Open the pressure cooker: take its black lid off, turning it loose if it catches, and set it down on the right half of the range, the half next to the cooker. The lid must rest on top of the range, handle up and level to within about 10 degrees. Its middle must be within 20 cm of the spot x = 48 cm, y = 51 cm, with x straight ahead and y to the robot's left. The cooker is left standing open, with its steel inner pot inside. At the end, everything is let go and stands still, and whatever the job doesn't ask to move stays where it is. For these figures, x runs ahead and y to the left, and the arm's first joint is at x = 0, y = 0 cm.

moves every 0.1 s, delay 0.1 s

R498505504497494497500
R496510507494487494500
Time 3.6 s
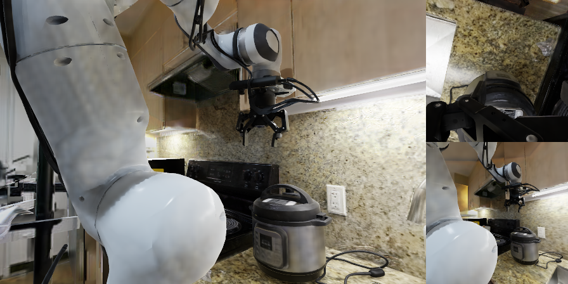C498 R535502405488599494421494561082e468440316

R496514511491481490493
R498517513489478488493
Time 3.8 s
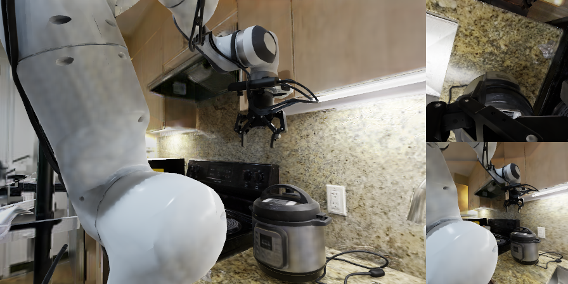C498 R533504406493599488415501552078e468439317

R501517516489477488492
R504517517489477488500
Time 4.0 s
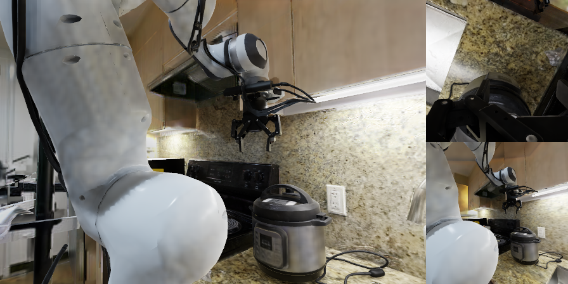C498 R532506408499599483411507545075e469439319

R506516518490477488494
R508516519490477488500
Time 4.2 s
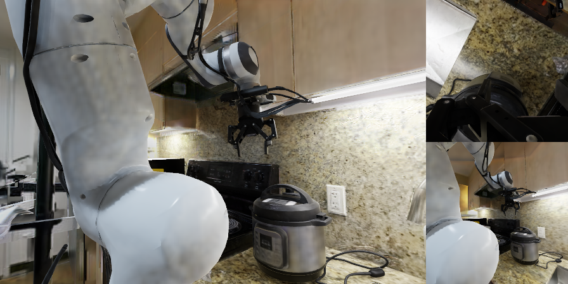C498 R532509411508597477407515532070e470439321

R509515520490477488494
R510515521489476488500
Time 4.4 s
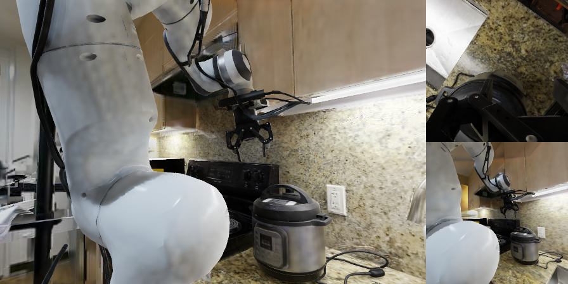C498 R532511413514595474405520524068e471439323

R511515523489476488494
R512515524489476488500
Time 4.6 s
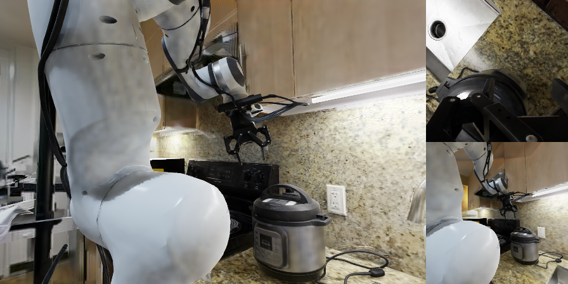C498 R533513415523593470404527511065e472439326

R513515526489476488494
R514514527490477489500
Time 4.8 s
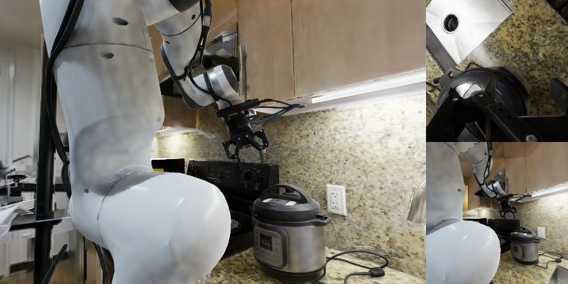C498 R534516419531589468406533499061e473439329

R515514529490477489494
R516514530489477489500
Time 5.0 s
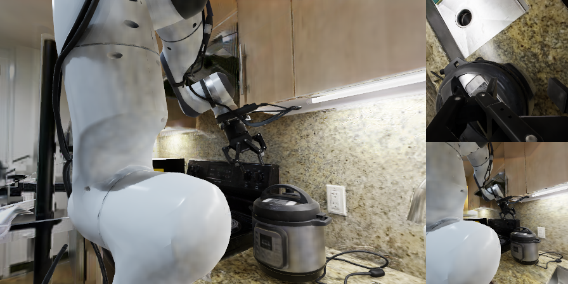C498 R536519423542585467409539484056e475439332

R517514532489476489494
R518514533489476489500
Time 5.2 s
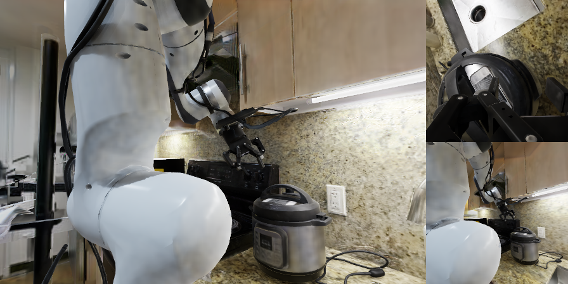C498 R538521426548581467413541475054e476440335

R518513534490477490500
R518511531491480491500
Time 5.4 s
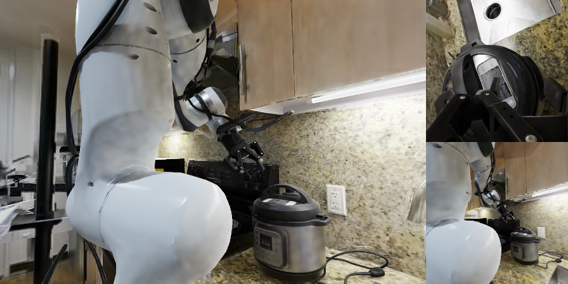C498 R541524431557576469420545461052e478440339

R516508528492483492500
R514505524494486493500
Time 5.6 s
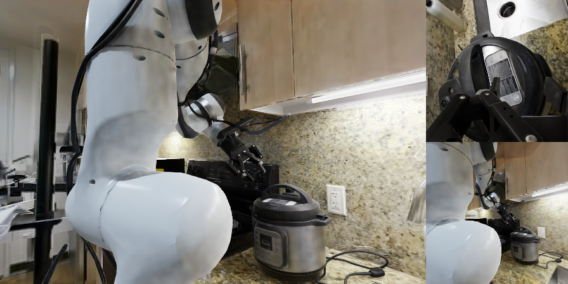C498 R542525434561573470424546454052e479441341

R512503522495488495500
R510501519496490496500
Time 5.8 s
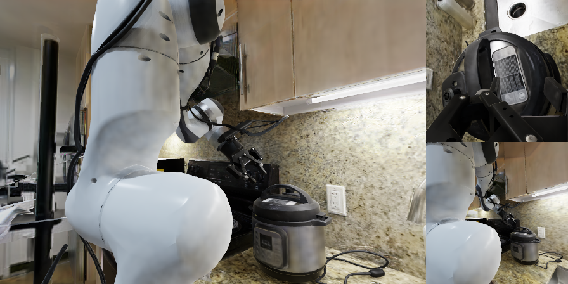C498 R544527436565570472428546449052e480441343

R509499518497491497500
R508498517497492497500
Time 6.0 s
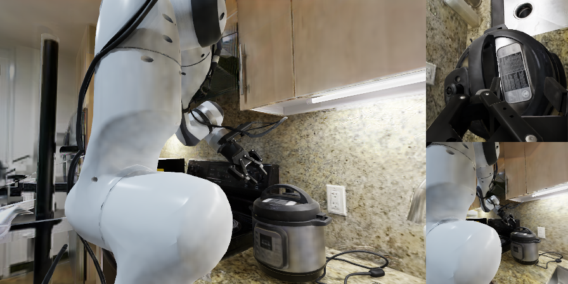C498 R545528437567569473430547446052e481442344

R508498517497492497500
R508499517497492497500
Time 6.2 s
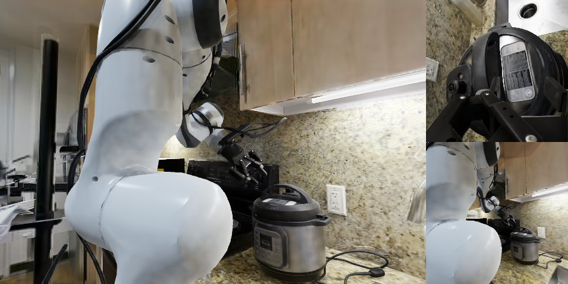C498 R545528438569568474432547443052e482442344

R507499515498494497500
R505498513499495498500
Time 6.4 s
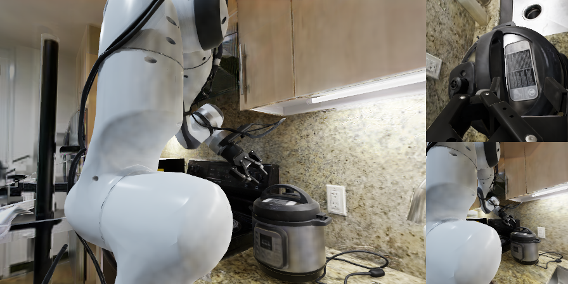C498 R546528439570566475434547441052e482442345

R504497511500497499500
R503495510
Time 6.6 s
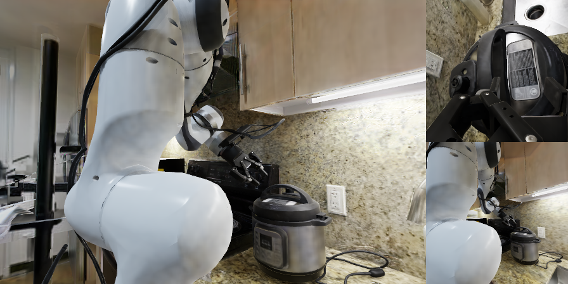C498 R546529440571566475435547440052e482442346

R503495509
R503495509
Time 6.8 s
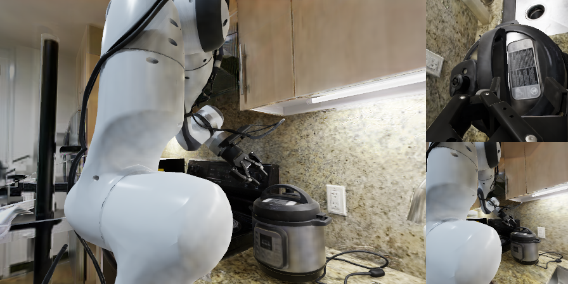C498 R546528440571566475435547440052e482442346

R503496507
R502498505
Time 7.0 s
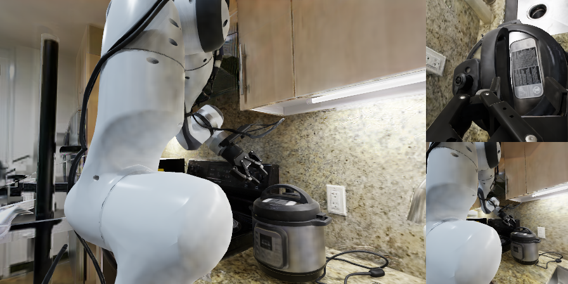C498 R547528442571566476436547439052e482443346

R501500502
hold
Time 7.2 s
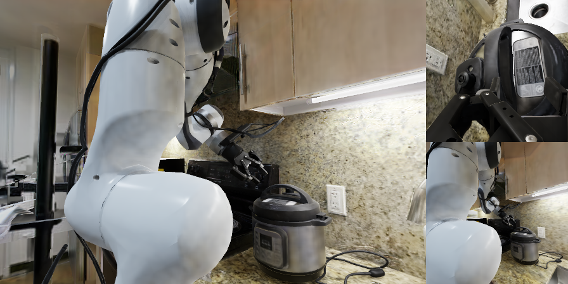C498 R547527442572566476436547439052e483443346

hold
hold
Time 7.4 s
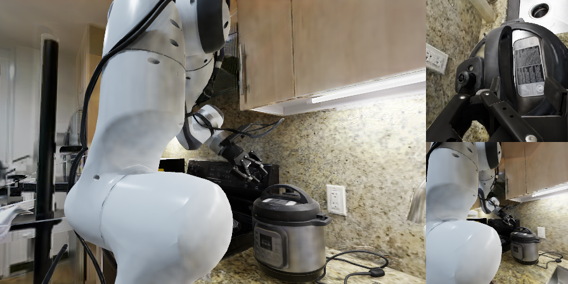C498 R547528442571566476436547439052e483443347

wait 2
R515503500500499500500
R530506501
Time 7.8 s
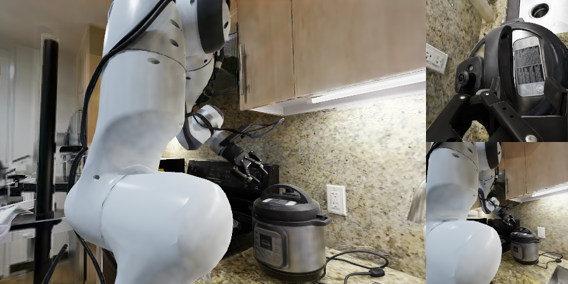C498 R548528443572566477437547438052e483443347

R538508501500498500500
R541513499
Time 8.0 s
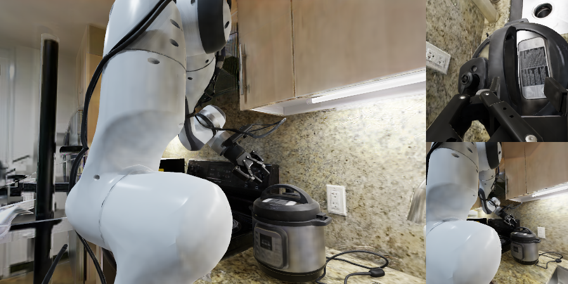C498 R552528443572565478438548438052e484443347

R536514499499498500500
R530514499
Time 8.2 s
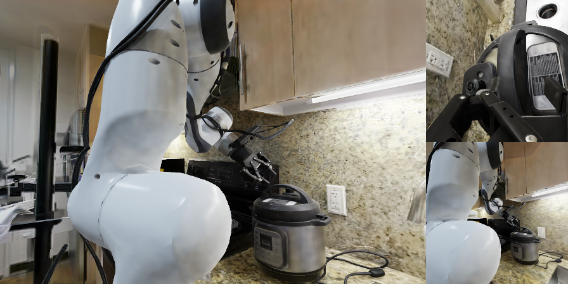C498 R560531442573565478438547437052e486444348

R523512499
R519510499
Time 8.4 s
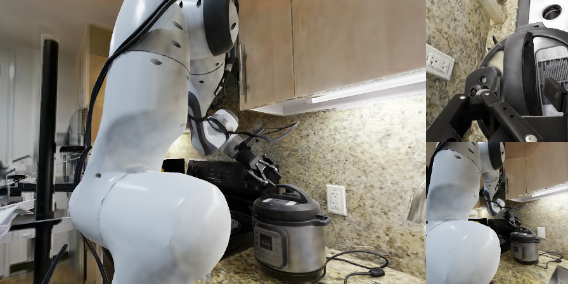C498 R563533442573565478439547436052e488444349

R514507499
R512506499
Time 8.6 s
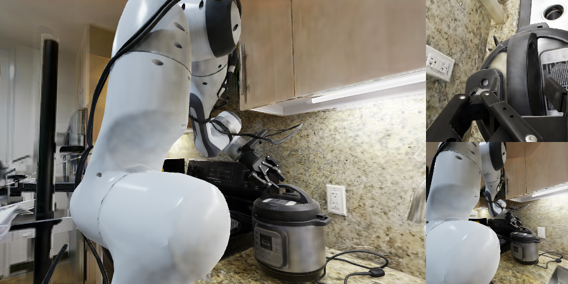C498 R565534442573565478439547436052e488444349

R511505499
R510505498
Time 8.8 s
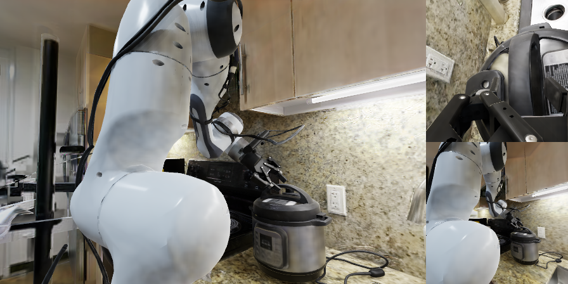C498 R566534442573565478439547436052e489444350

R511506498
R511507498
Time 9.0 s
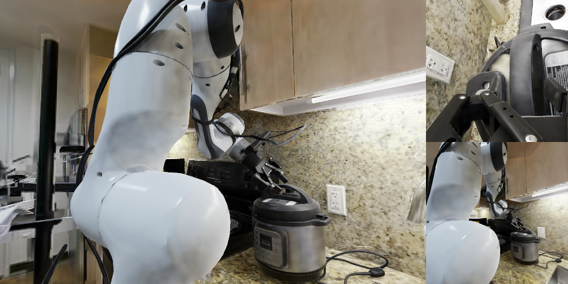C498 R567535442573565478439547436052e489445350

R509506498
R507504498
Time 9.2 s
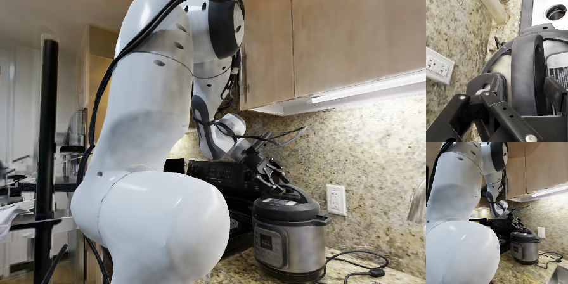C498 R568536442573565478439547436052e490445350

R504502499
R503501499
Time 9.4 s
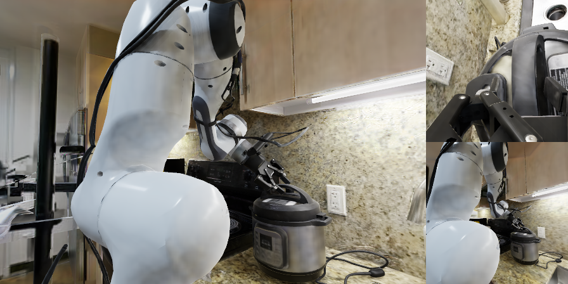C498 R568536441573565478439547436052e490445350

R503501499
R503501499
R502501499
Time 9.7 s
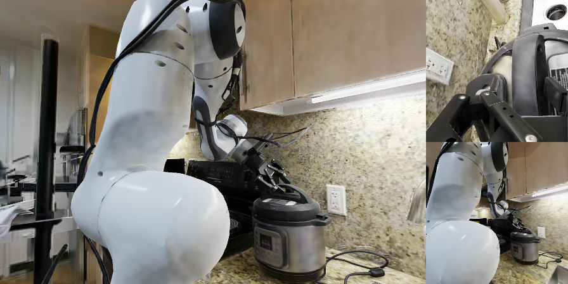C498 R569536441573565478439547436052e490445350

hold
hold
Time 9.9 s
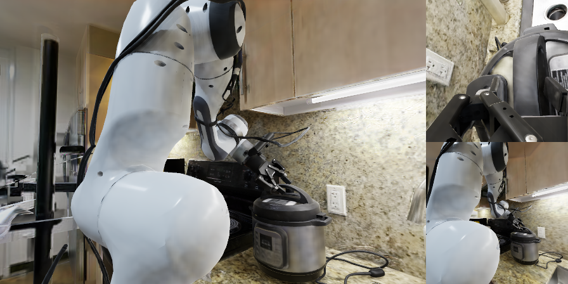C498 R569536441573565478439547436052e490445350

hold
hold
R499500500500499500460
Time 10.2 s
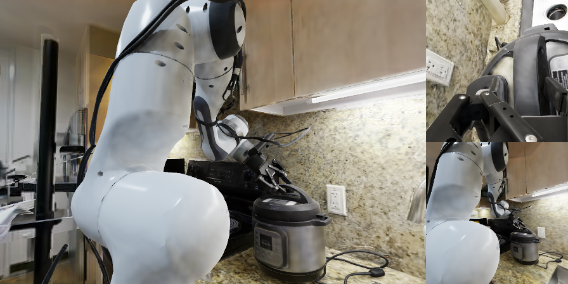C498 R569536441573565478439547436052e490445350

R499500500500499500460
R499500499500500500460
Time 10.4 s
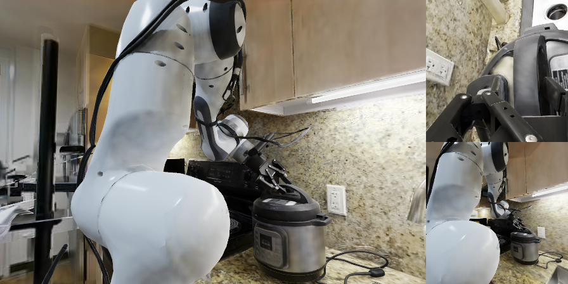C498 R569536442573565479439547436040e490445350

R499500499500500500460
R499500498500500500469
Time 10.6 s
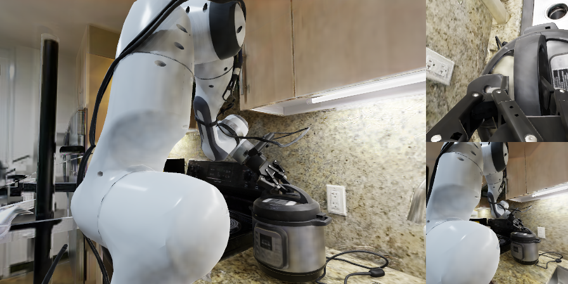C498 R569536442573565479439547436027e490445350

R500499499500500500474
R500499499500500500474
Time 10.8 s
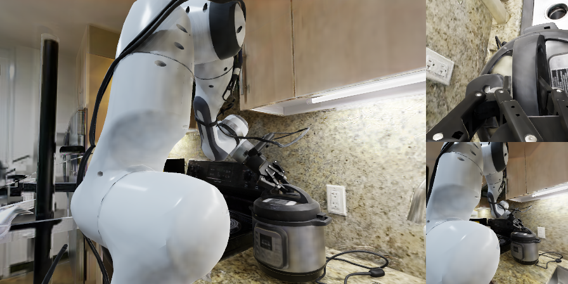C498 R569536442573565479439547436027e490445350

R500499499500500500474
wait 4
R498500498500494500490
R497501497500488500490
R497501498500481500490
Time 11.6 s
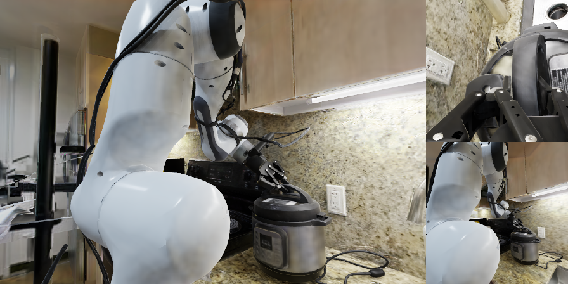C498 R569536442574565483442547433027e489444348

R497501498500477500490
R497501499500475501490
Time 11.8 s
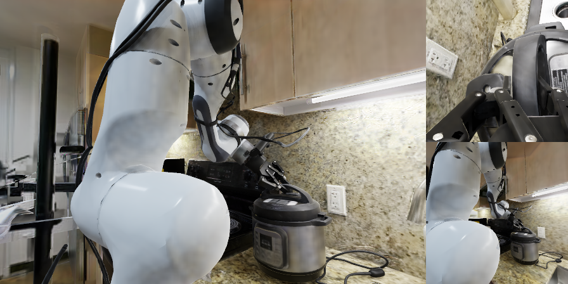C498 R569536442575565491450548428027e487443345

R498501499499475501490
R497501500499474501490
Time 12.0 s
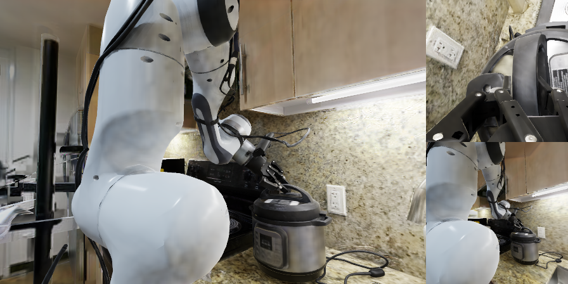C498 R569536442575566500459548422027e485442341

R498501500499474500490
R498501500499474500490
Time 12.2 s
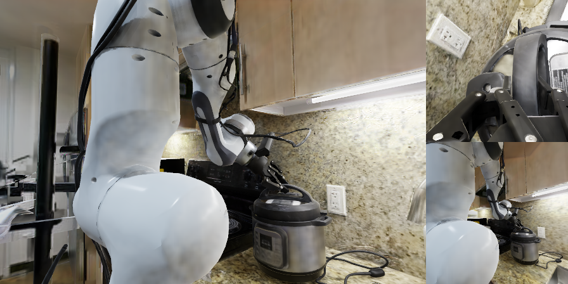C498 R569537443575566507466548419027e484441339

R498501500499474500490
R498500501498477500490
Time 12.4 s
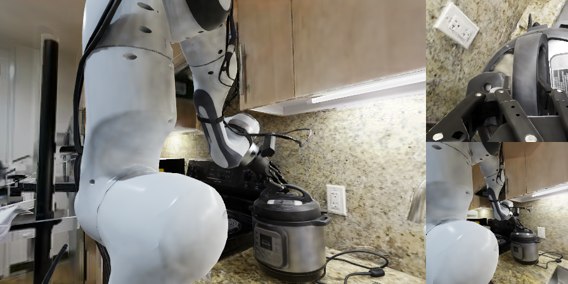C498 R569537443573566517476548416027e483440336

R498500502498479499490
R499499502498485499490
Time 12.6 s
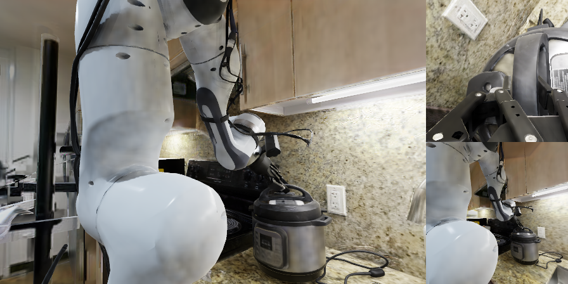C498 R569537443571566526487548413027e482440334

R500499502499489499490
R501497502499497499490
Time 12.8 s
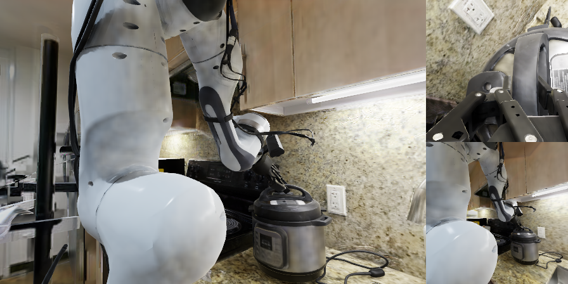C498 R568537443570566529491548413027e482440334

R502496503499503499490
R503490504499504499490
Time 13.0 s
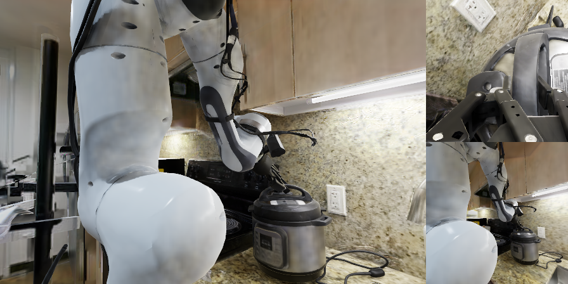C498 R568537443570566529491548413027e482440333

R504484505499504499490
R504484505499504499490
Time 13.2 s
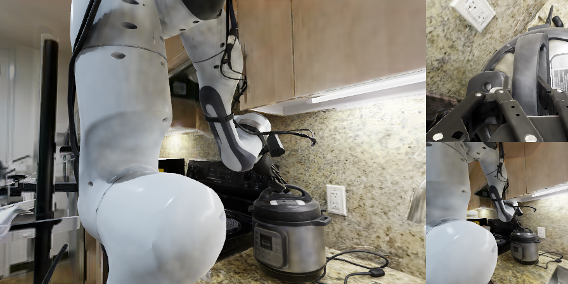C498 R568537443569566528490548413027e482440334

R505484505499503499490
R505484505499503498490
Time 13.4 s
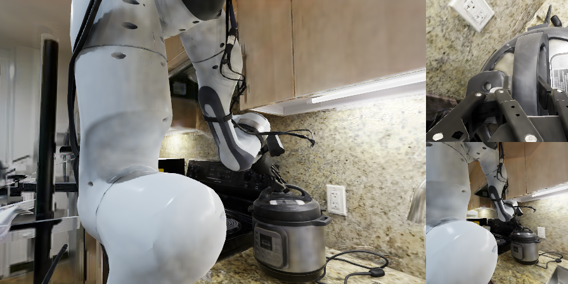C498 R568536443569567527489547412027e482440334

R505484505500503498490
R505485505500502498490
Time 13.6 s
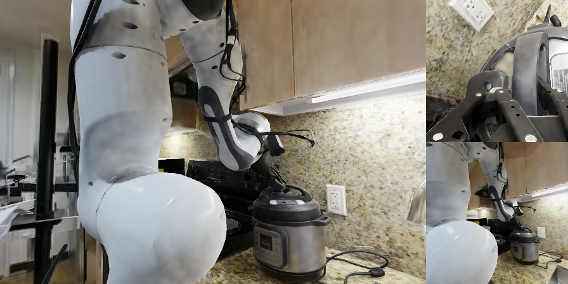C498 R568536443569567527489547412027e482440334

R505485505500502498490
R505485505
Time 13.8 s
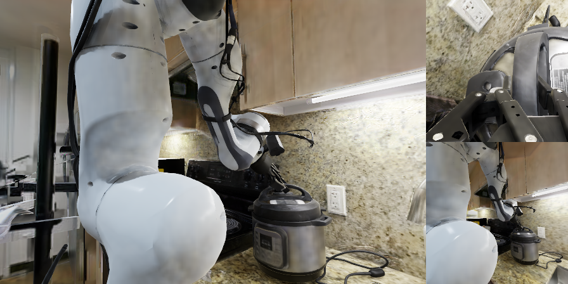C498 R568535443570567526488546412027e482440334

R504486505
R503490504
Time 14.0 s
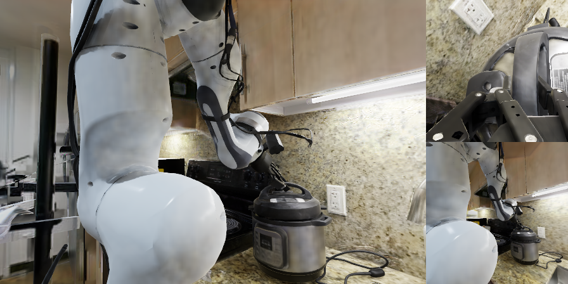C498 R569534444570566525488546412027e481440334

R502494501
R502497500
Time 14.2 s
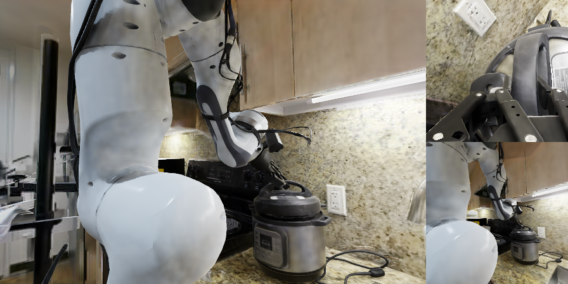C498 R569533445571566526488547412026e481440334

hold
hold
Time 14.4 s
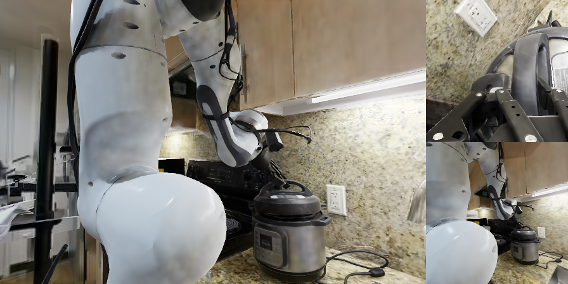C498 R569533445571566526488547412026e481440334

hold
hold
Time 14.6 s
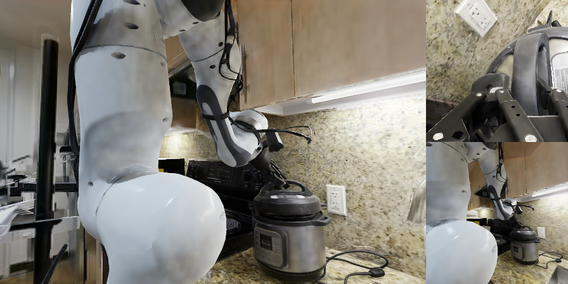C498 R569533445571566526488547413026e481440334

hold
R501492499
R500485499
R500478499
R499475499
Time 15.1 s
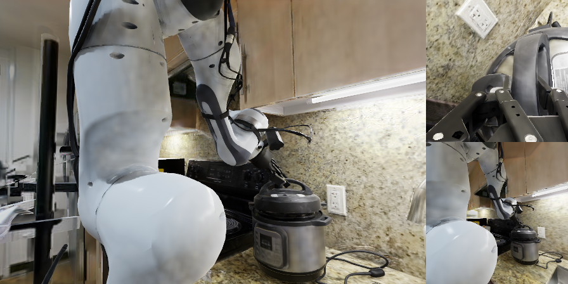C498 R570530445571566526488547413026e480440333

R491477503
R483481507501500500490
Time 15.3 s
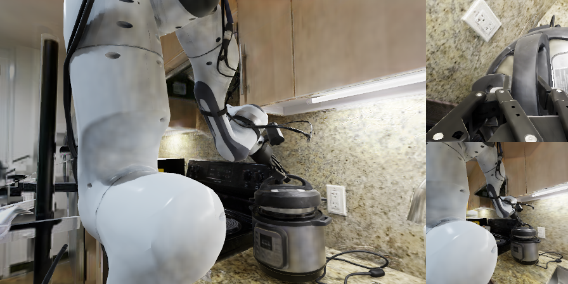C498 R570525445571565527488548413026e479439331

R471487514
R461493521501501500490
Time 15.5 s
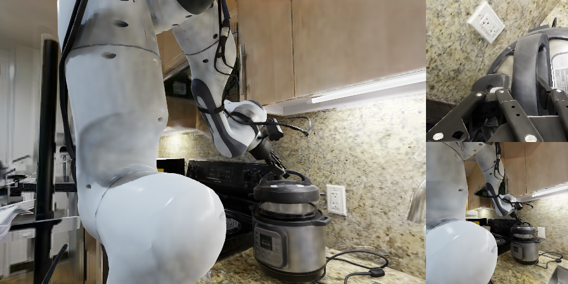C498 R568522446571565527489549413026e478439331

R462497521
R460500524501501501490
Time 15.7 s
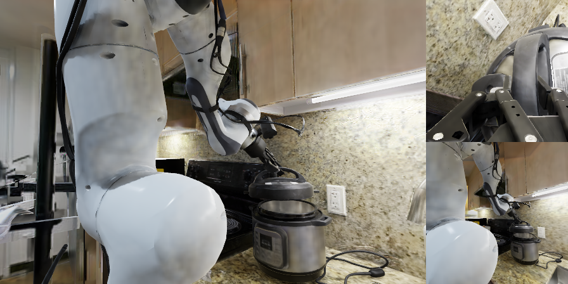C498 R561521451571565528490548413026e476439330

R461501525502502501490
R460502528503502501490
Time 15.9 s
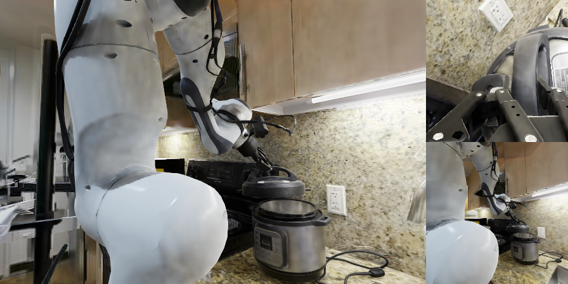C498 R557520453571564528490549413026e476439331

R468504523503502502490
R467507526503502502490
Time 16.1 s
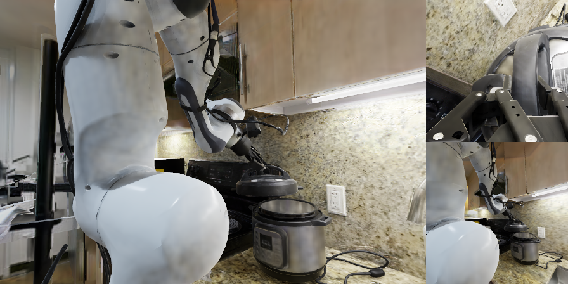C498 R551519456571564529491550414026e475439331

R467509528502503502490
R463511532502503502490
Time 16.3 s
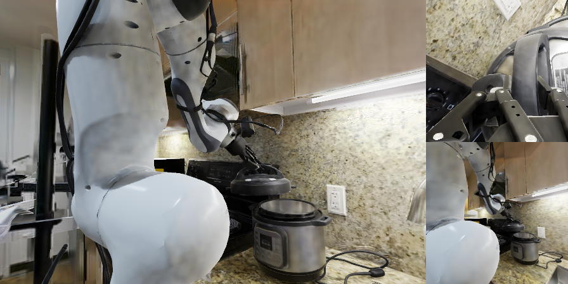C498 R547519459571564530491550414026e475439332

R468510529502503502490
R467512531502503502490
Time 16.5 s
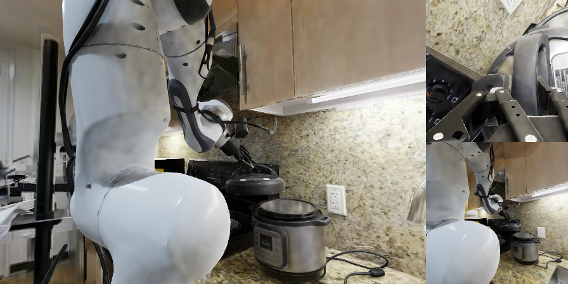C498 R542520463571564530491551414026e476440334

R467513531502503502490
R464514534502503502490
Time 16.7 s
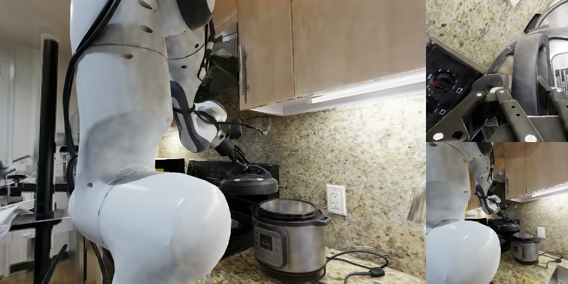C498 R538520466571564530490551415026e476440336

R470513529502502502490
R469515531502502501490
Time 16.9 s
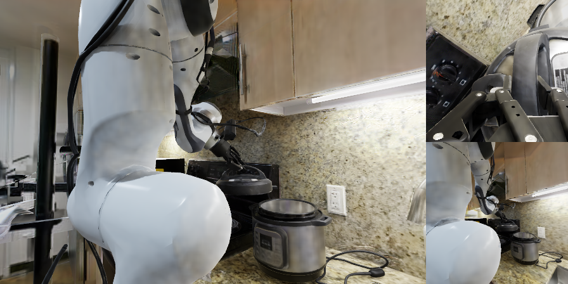C498 R533521470570564531490552415026e477441339

R469517532502502501490
R466519535502502500490
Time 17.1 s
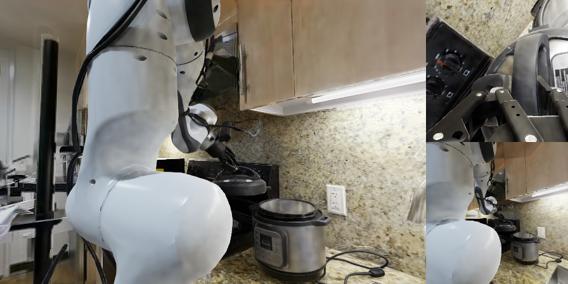C498 R529522473570565531489552415026e479441342

R471517531502502499490
R471520532
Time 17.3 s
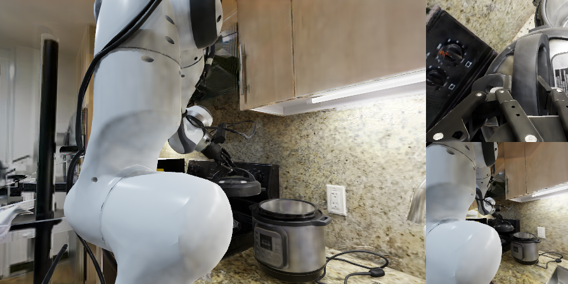C498 R524524477570565531489552416026e480442345

R471523533
R469526535
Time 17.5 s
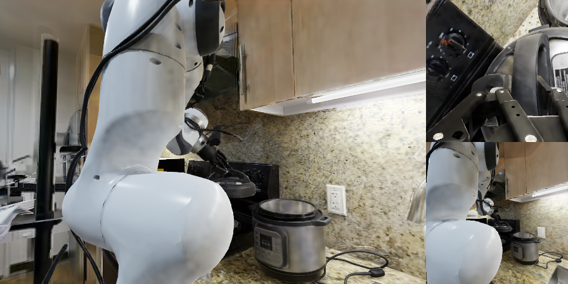C498 R519527482570565531488552416026e481444350

R474523530
R474528530
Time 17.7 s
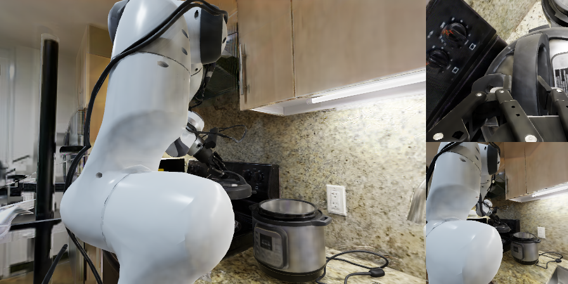C498 R516529484570565531488552416026e482445353

R475532530
R473537531
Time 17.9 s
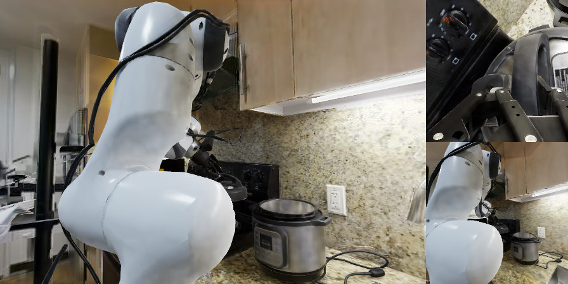C498 R513532487570565530488552416026e483447357

R477533526
R478538524
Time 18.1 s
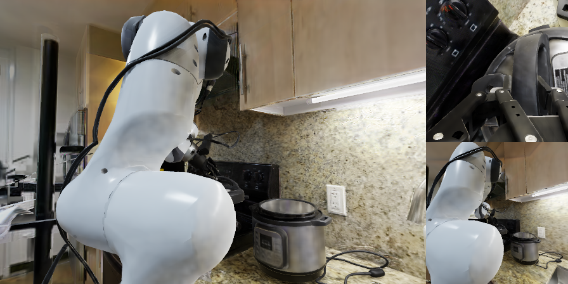C498 R509537491569565530488552416026e484450363

R481542522
R481547521502501498490
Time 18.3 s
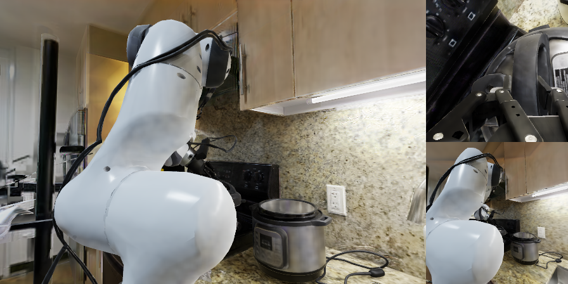C498 R507540493569566530487552416026e485452366

R484541518
R486542515
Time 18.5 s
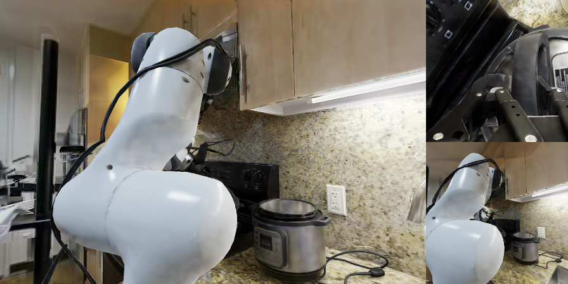C498 R505546495569566530487552416026e486454369

R489540512502501497490
R491537510502501497490
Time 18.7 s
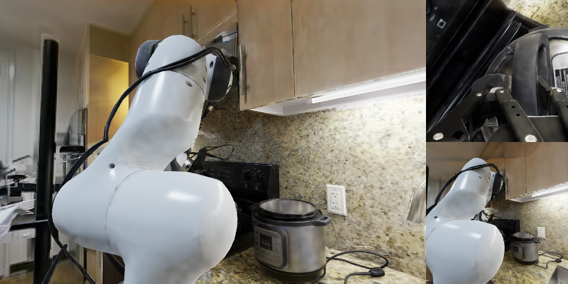C498 R504551497568566530487552416026e487457372

R492535508502501497490
R492531507501501496490
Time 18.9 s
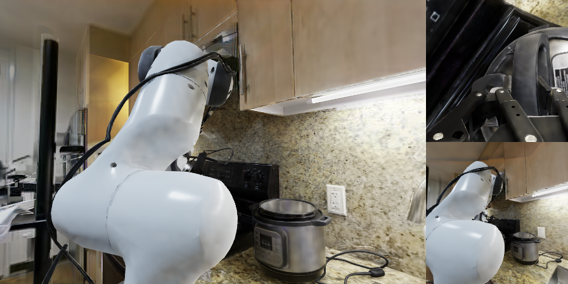C498 R504556497568566530486552416026e487458375

R492526506501501496490
R493520505502500496490
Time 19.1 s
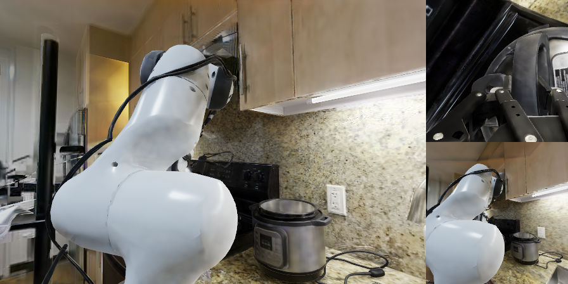C498 R504559498569567530486552416026e487460376

R493517505502500496490
R494516504502500496490
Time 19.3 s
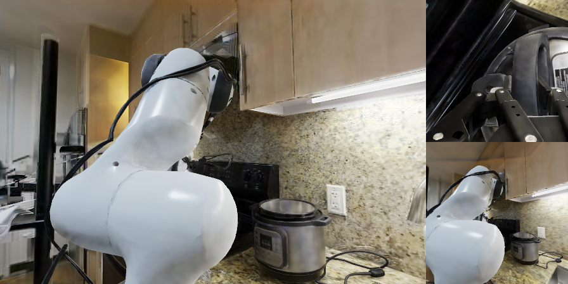C498 R503561498569566530486552416026e488461378

R494517503502500496490
R494518503502500497490
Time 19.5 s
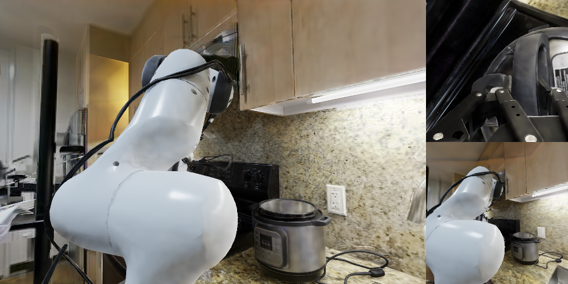C498 R503562499569566530486552416026e488462378

R493519502502500497490
R493517502502500497490
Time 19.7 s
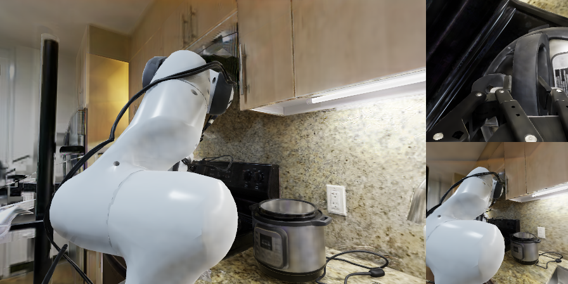C498 R504563498569566530486552416026e488462378

R493514503502500497490
R493512503502500496490
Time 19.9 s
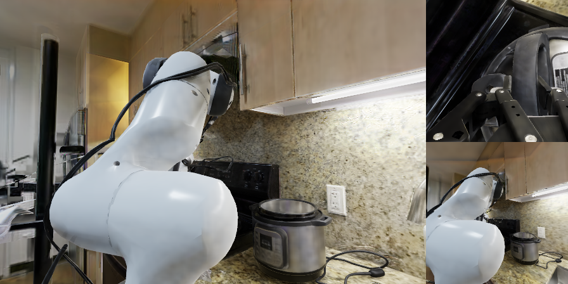C498 R504564498569566529486552416026e488463379

R493510503502499496490
R493509502502499496490
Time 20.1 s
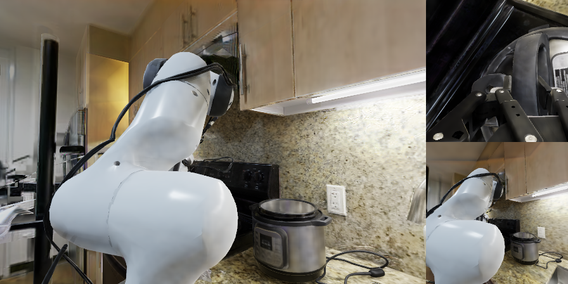C498 R503564499569566530486552416026e488463379

R493509502502500497490
R493509501
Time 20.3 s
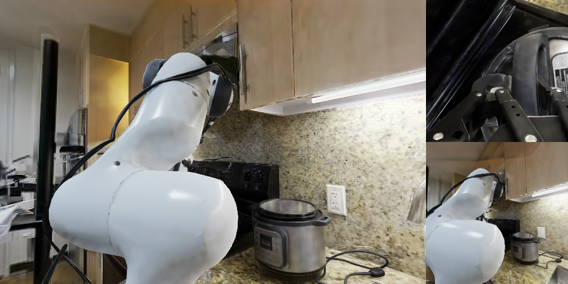C498 R503565499569565531487553416026e487463380

R496506500
R499503500
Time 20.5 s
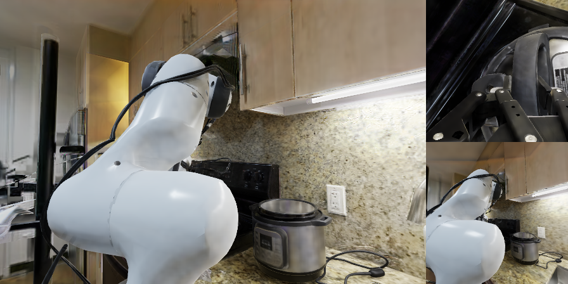C498 R501566499571564531488554417026e486464381

hold
hold
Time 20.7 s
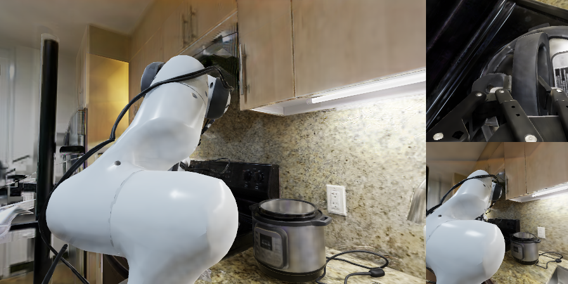C498 R501566499571564531488554417026e486464381

hold
hold
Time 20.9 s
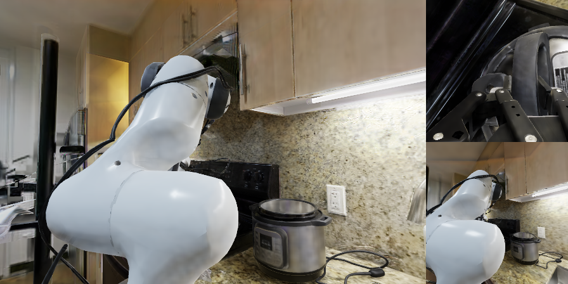C498 R502566499571563531487554417026e486464381

hold
hold
R500500499499499500526
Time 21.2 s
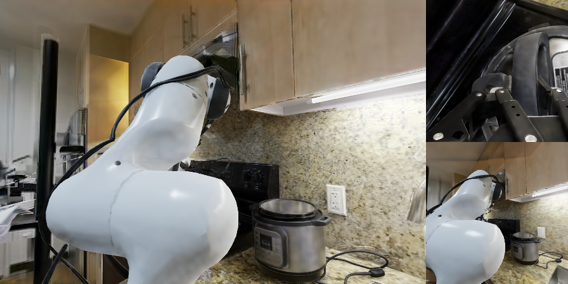C498 R502566499571563531487554417026e486464381

R500500499499499500526
R500500499499499500526
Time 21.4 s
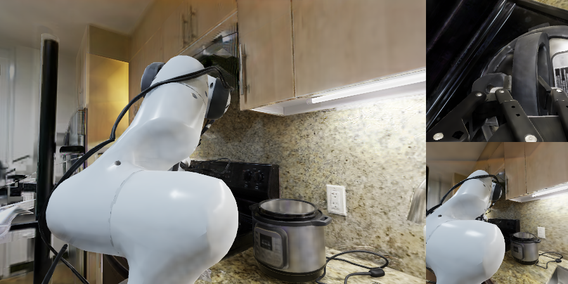C498 R502566500571563531488555417033e486464381

R499502498499500500519
R499506495498499500511
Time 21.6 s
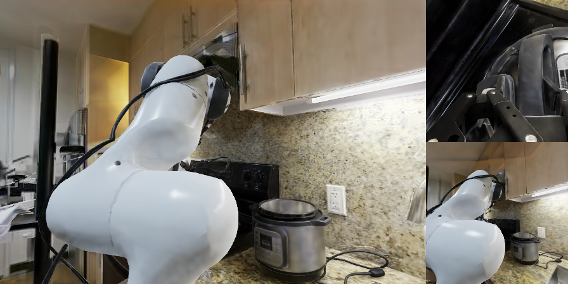C498 R502564501571563531487555418049e486464381

R498508494
R498508494
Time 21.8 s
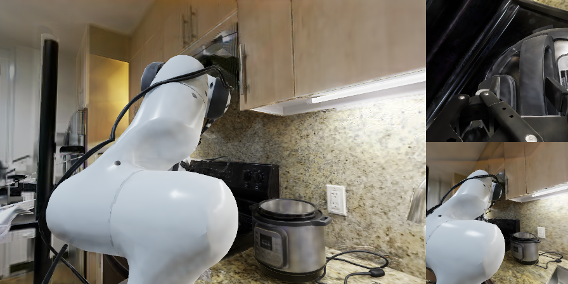C498 R502565500571563531488555418052e486464381

R498507495
R498505497
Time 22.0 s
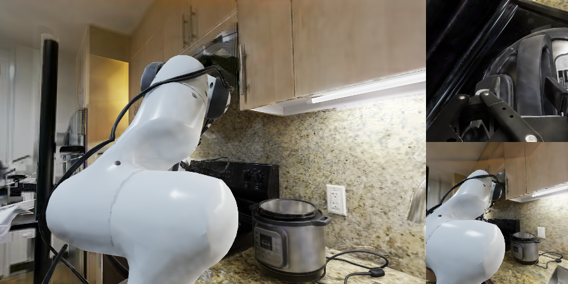C498 R502566499571563531488554417052e486464381

R499503499
hold
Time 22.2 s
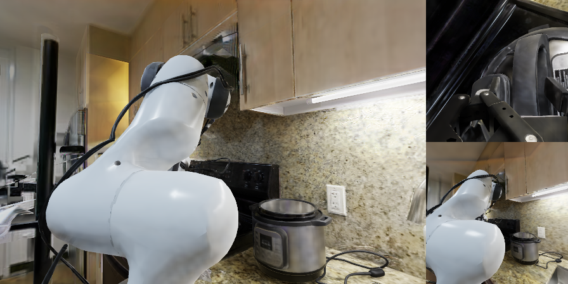C498 R502566499571563531488554417052e486464381

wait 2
R490492497
R482484492
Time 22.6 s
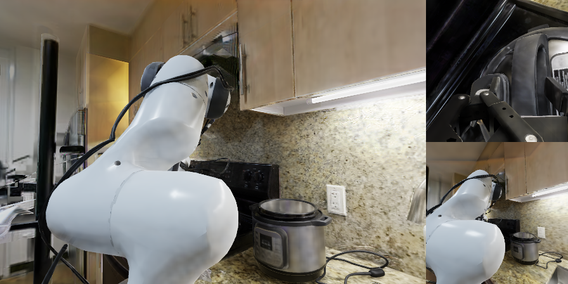C498 R501566499571563531489554416052e486464381

R469468484
R460455476
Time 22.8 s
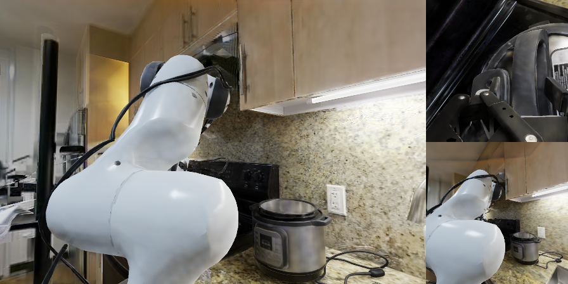C498 R498564499570564532489554417052e485463380

R455445468
R453440464
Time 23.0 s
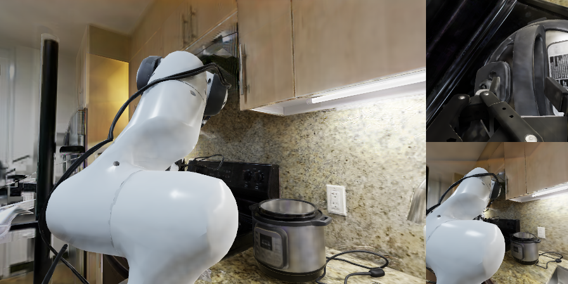C498 R491558497570564532489554417052e483460377

R469455470
R485473478
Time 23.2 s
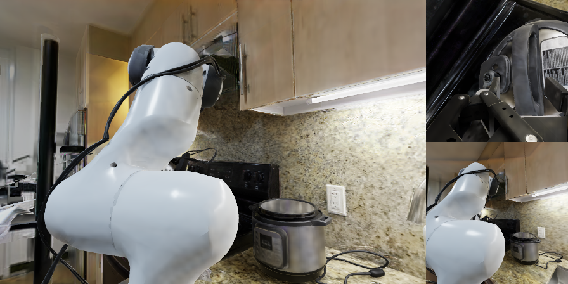C498 R482548493570563533490555417052e479455372

R499490485
R506500490498503501500
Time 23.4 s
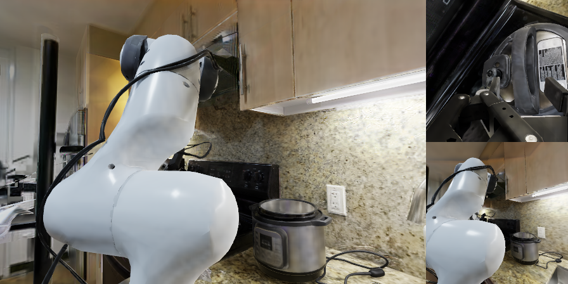C498 R481546492570563533490555417052e479454370

R506502492498503501500
R505501494499503501500
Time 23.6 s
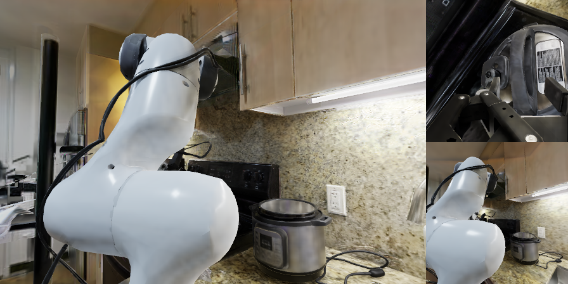C498 R482547491570563532489554417052e479454370

R503499496
R501498497
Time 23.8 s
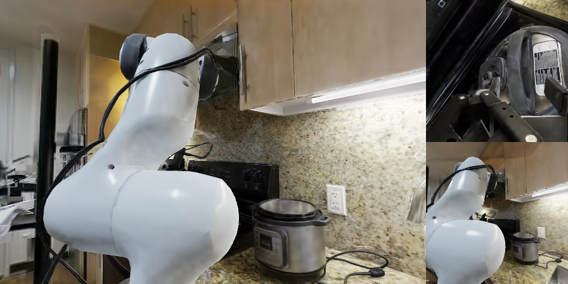C498 R483547490571564531488554417052e479454370

R500497498
R499497499
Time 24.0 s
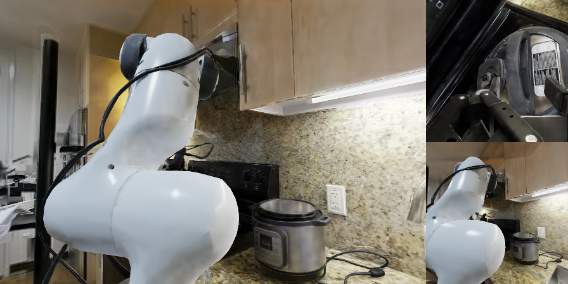C498 R483547490571564530487554417052e479454370

R499497499
hold
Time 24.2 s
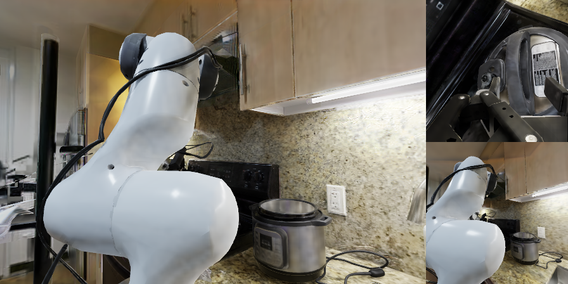C498 R483547490571564531487554417052e479454370

hold
hold
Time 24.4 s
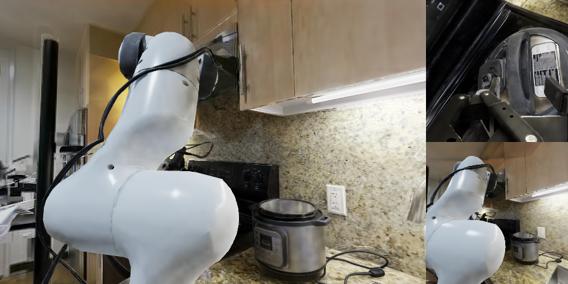C498 R483546490571564531488554417052e478454369

hold
hold
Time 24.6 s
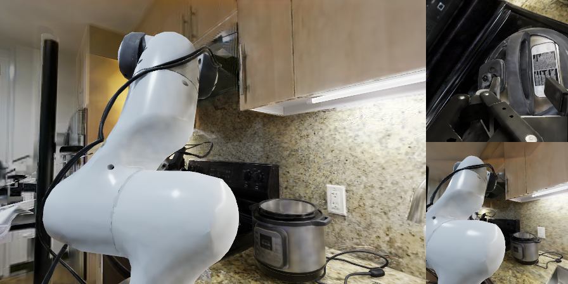C498 R483546489571564531488554417052e478454369

hold
hold
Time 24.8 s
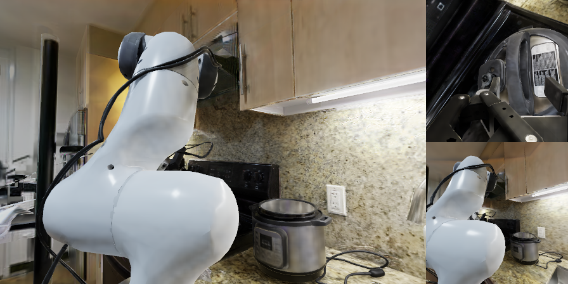C498 R483546489571564531488554417052e478454369

hold
hold
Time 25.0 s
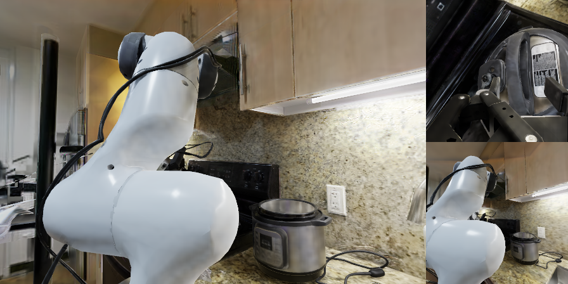C498 R483546489571564531488554417052e478454369

hold
hold
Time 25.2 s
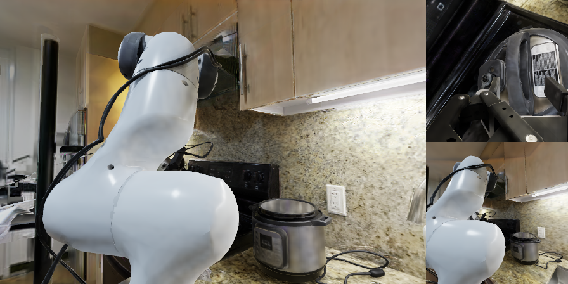C498 R483546489571564531488554417052e478454369

hold
hold
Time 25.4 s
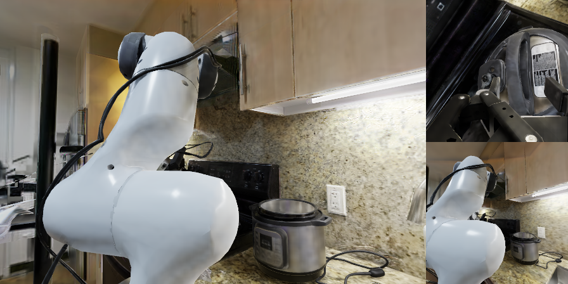C498 R483546489571564531488554417052e478454369

hold
hold
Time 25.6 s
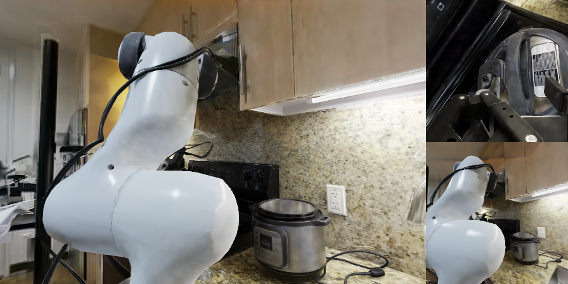C498 R483546489571564531488554417052e478454369

done
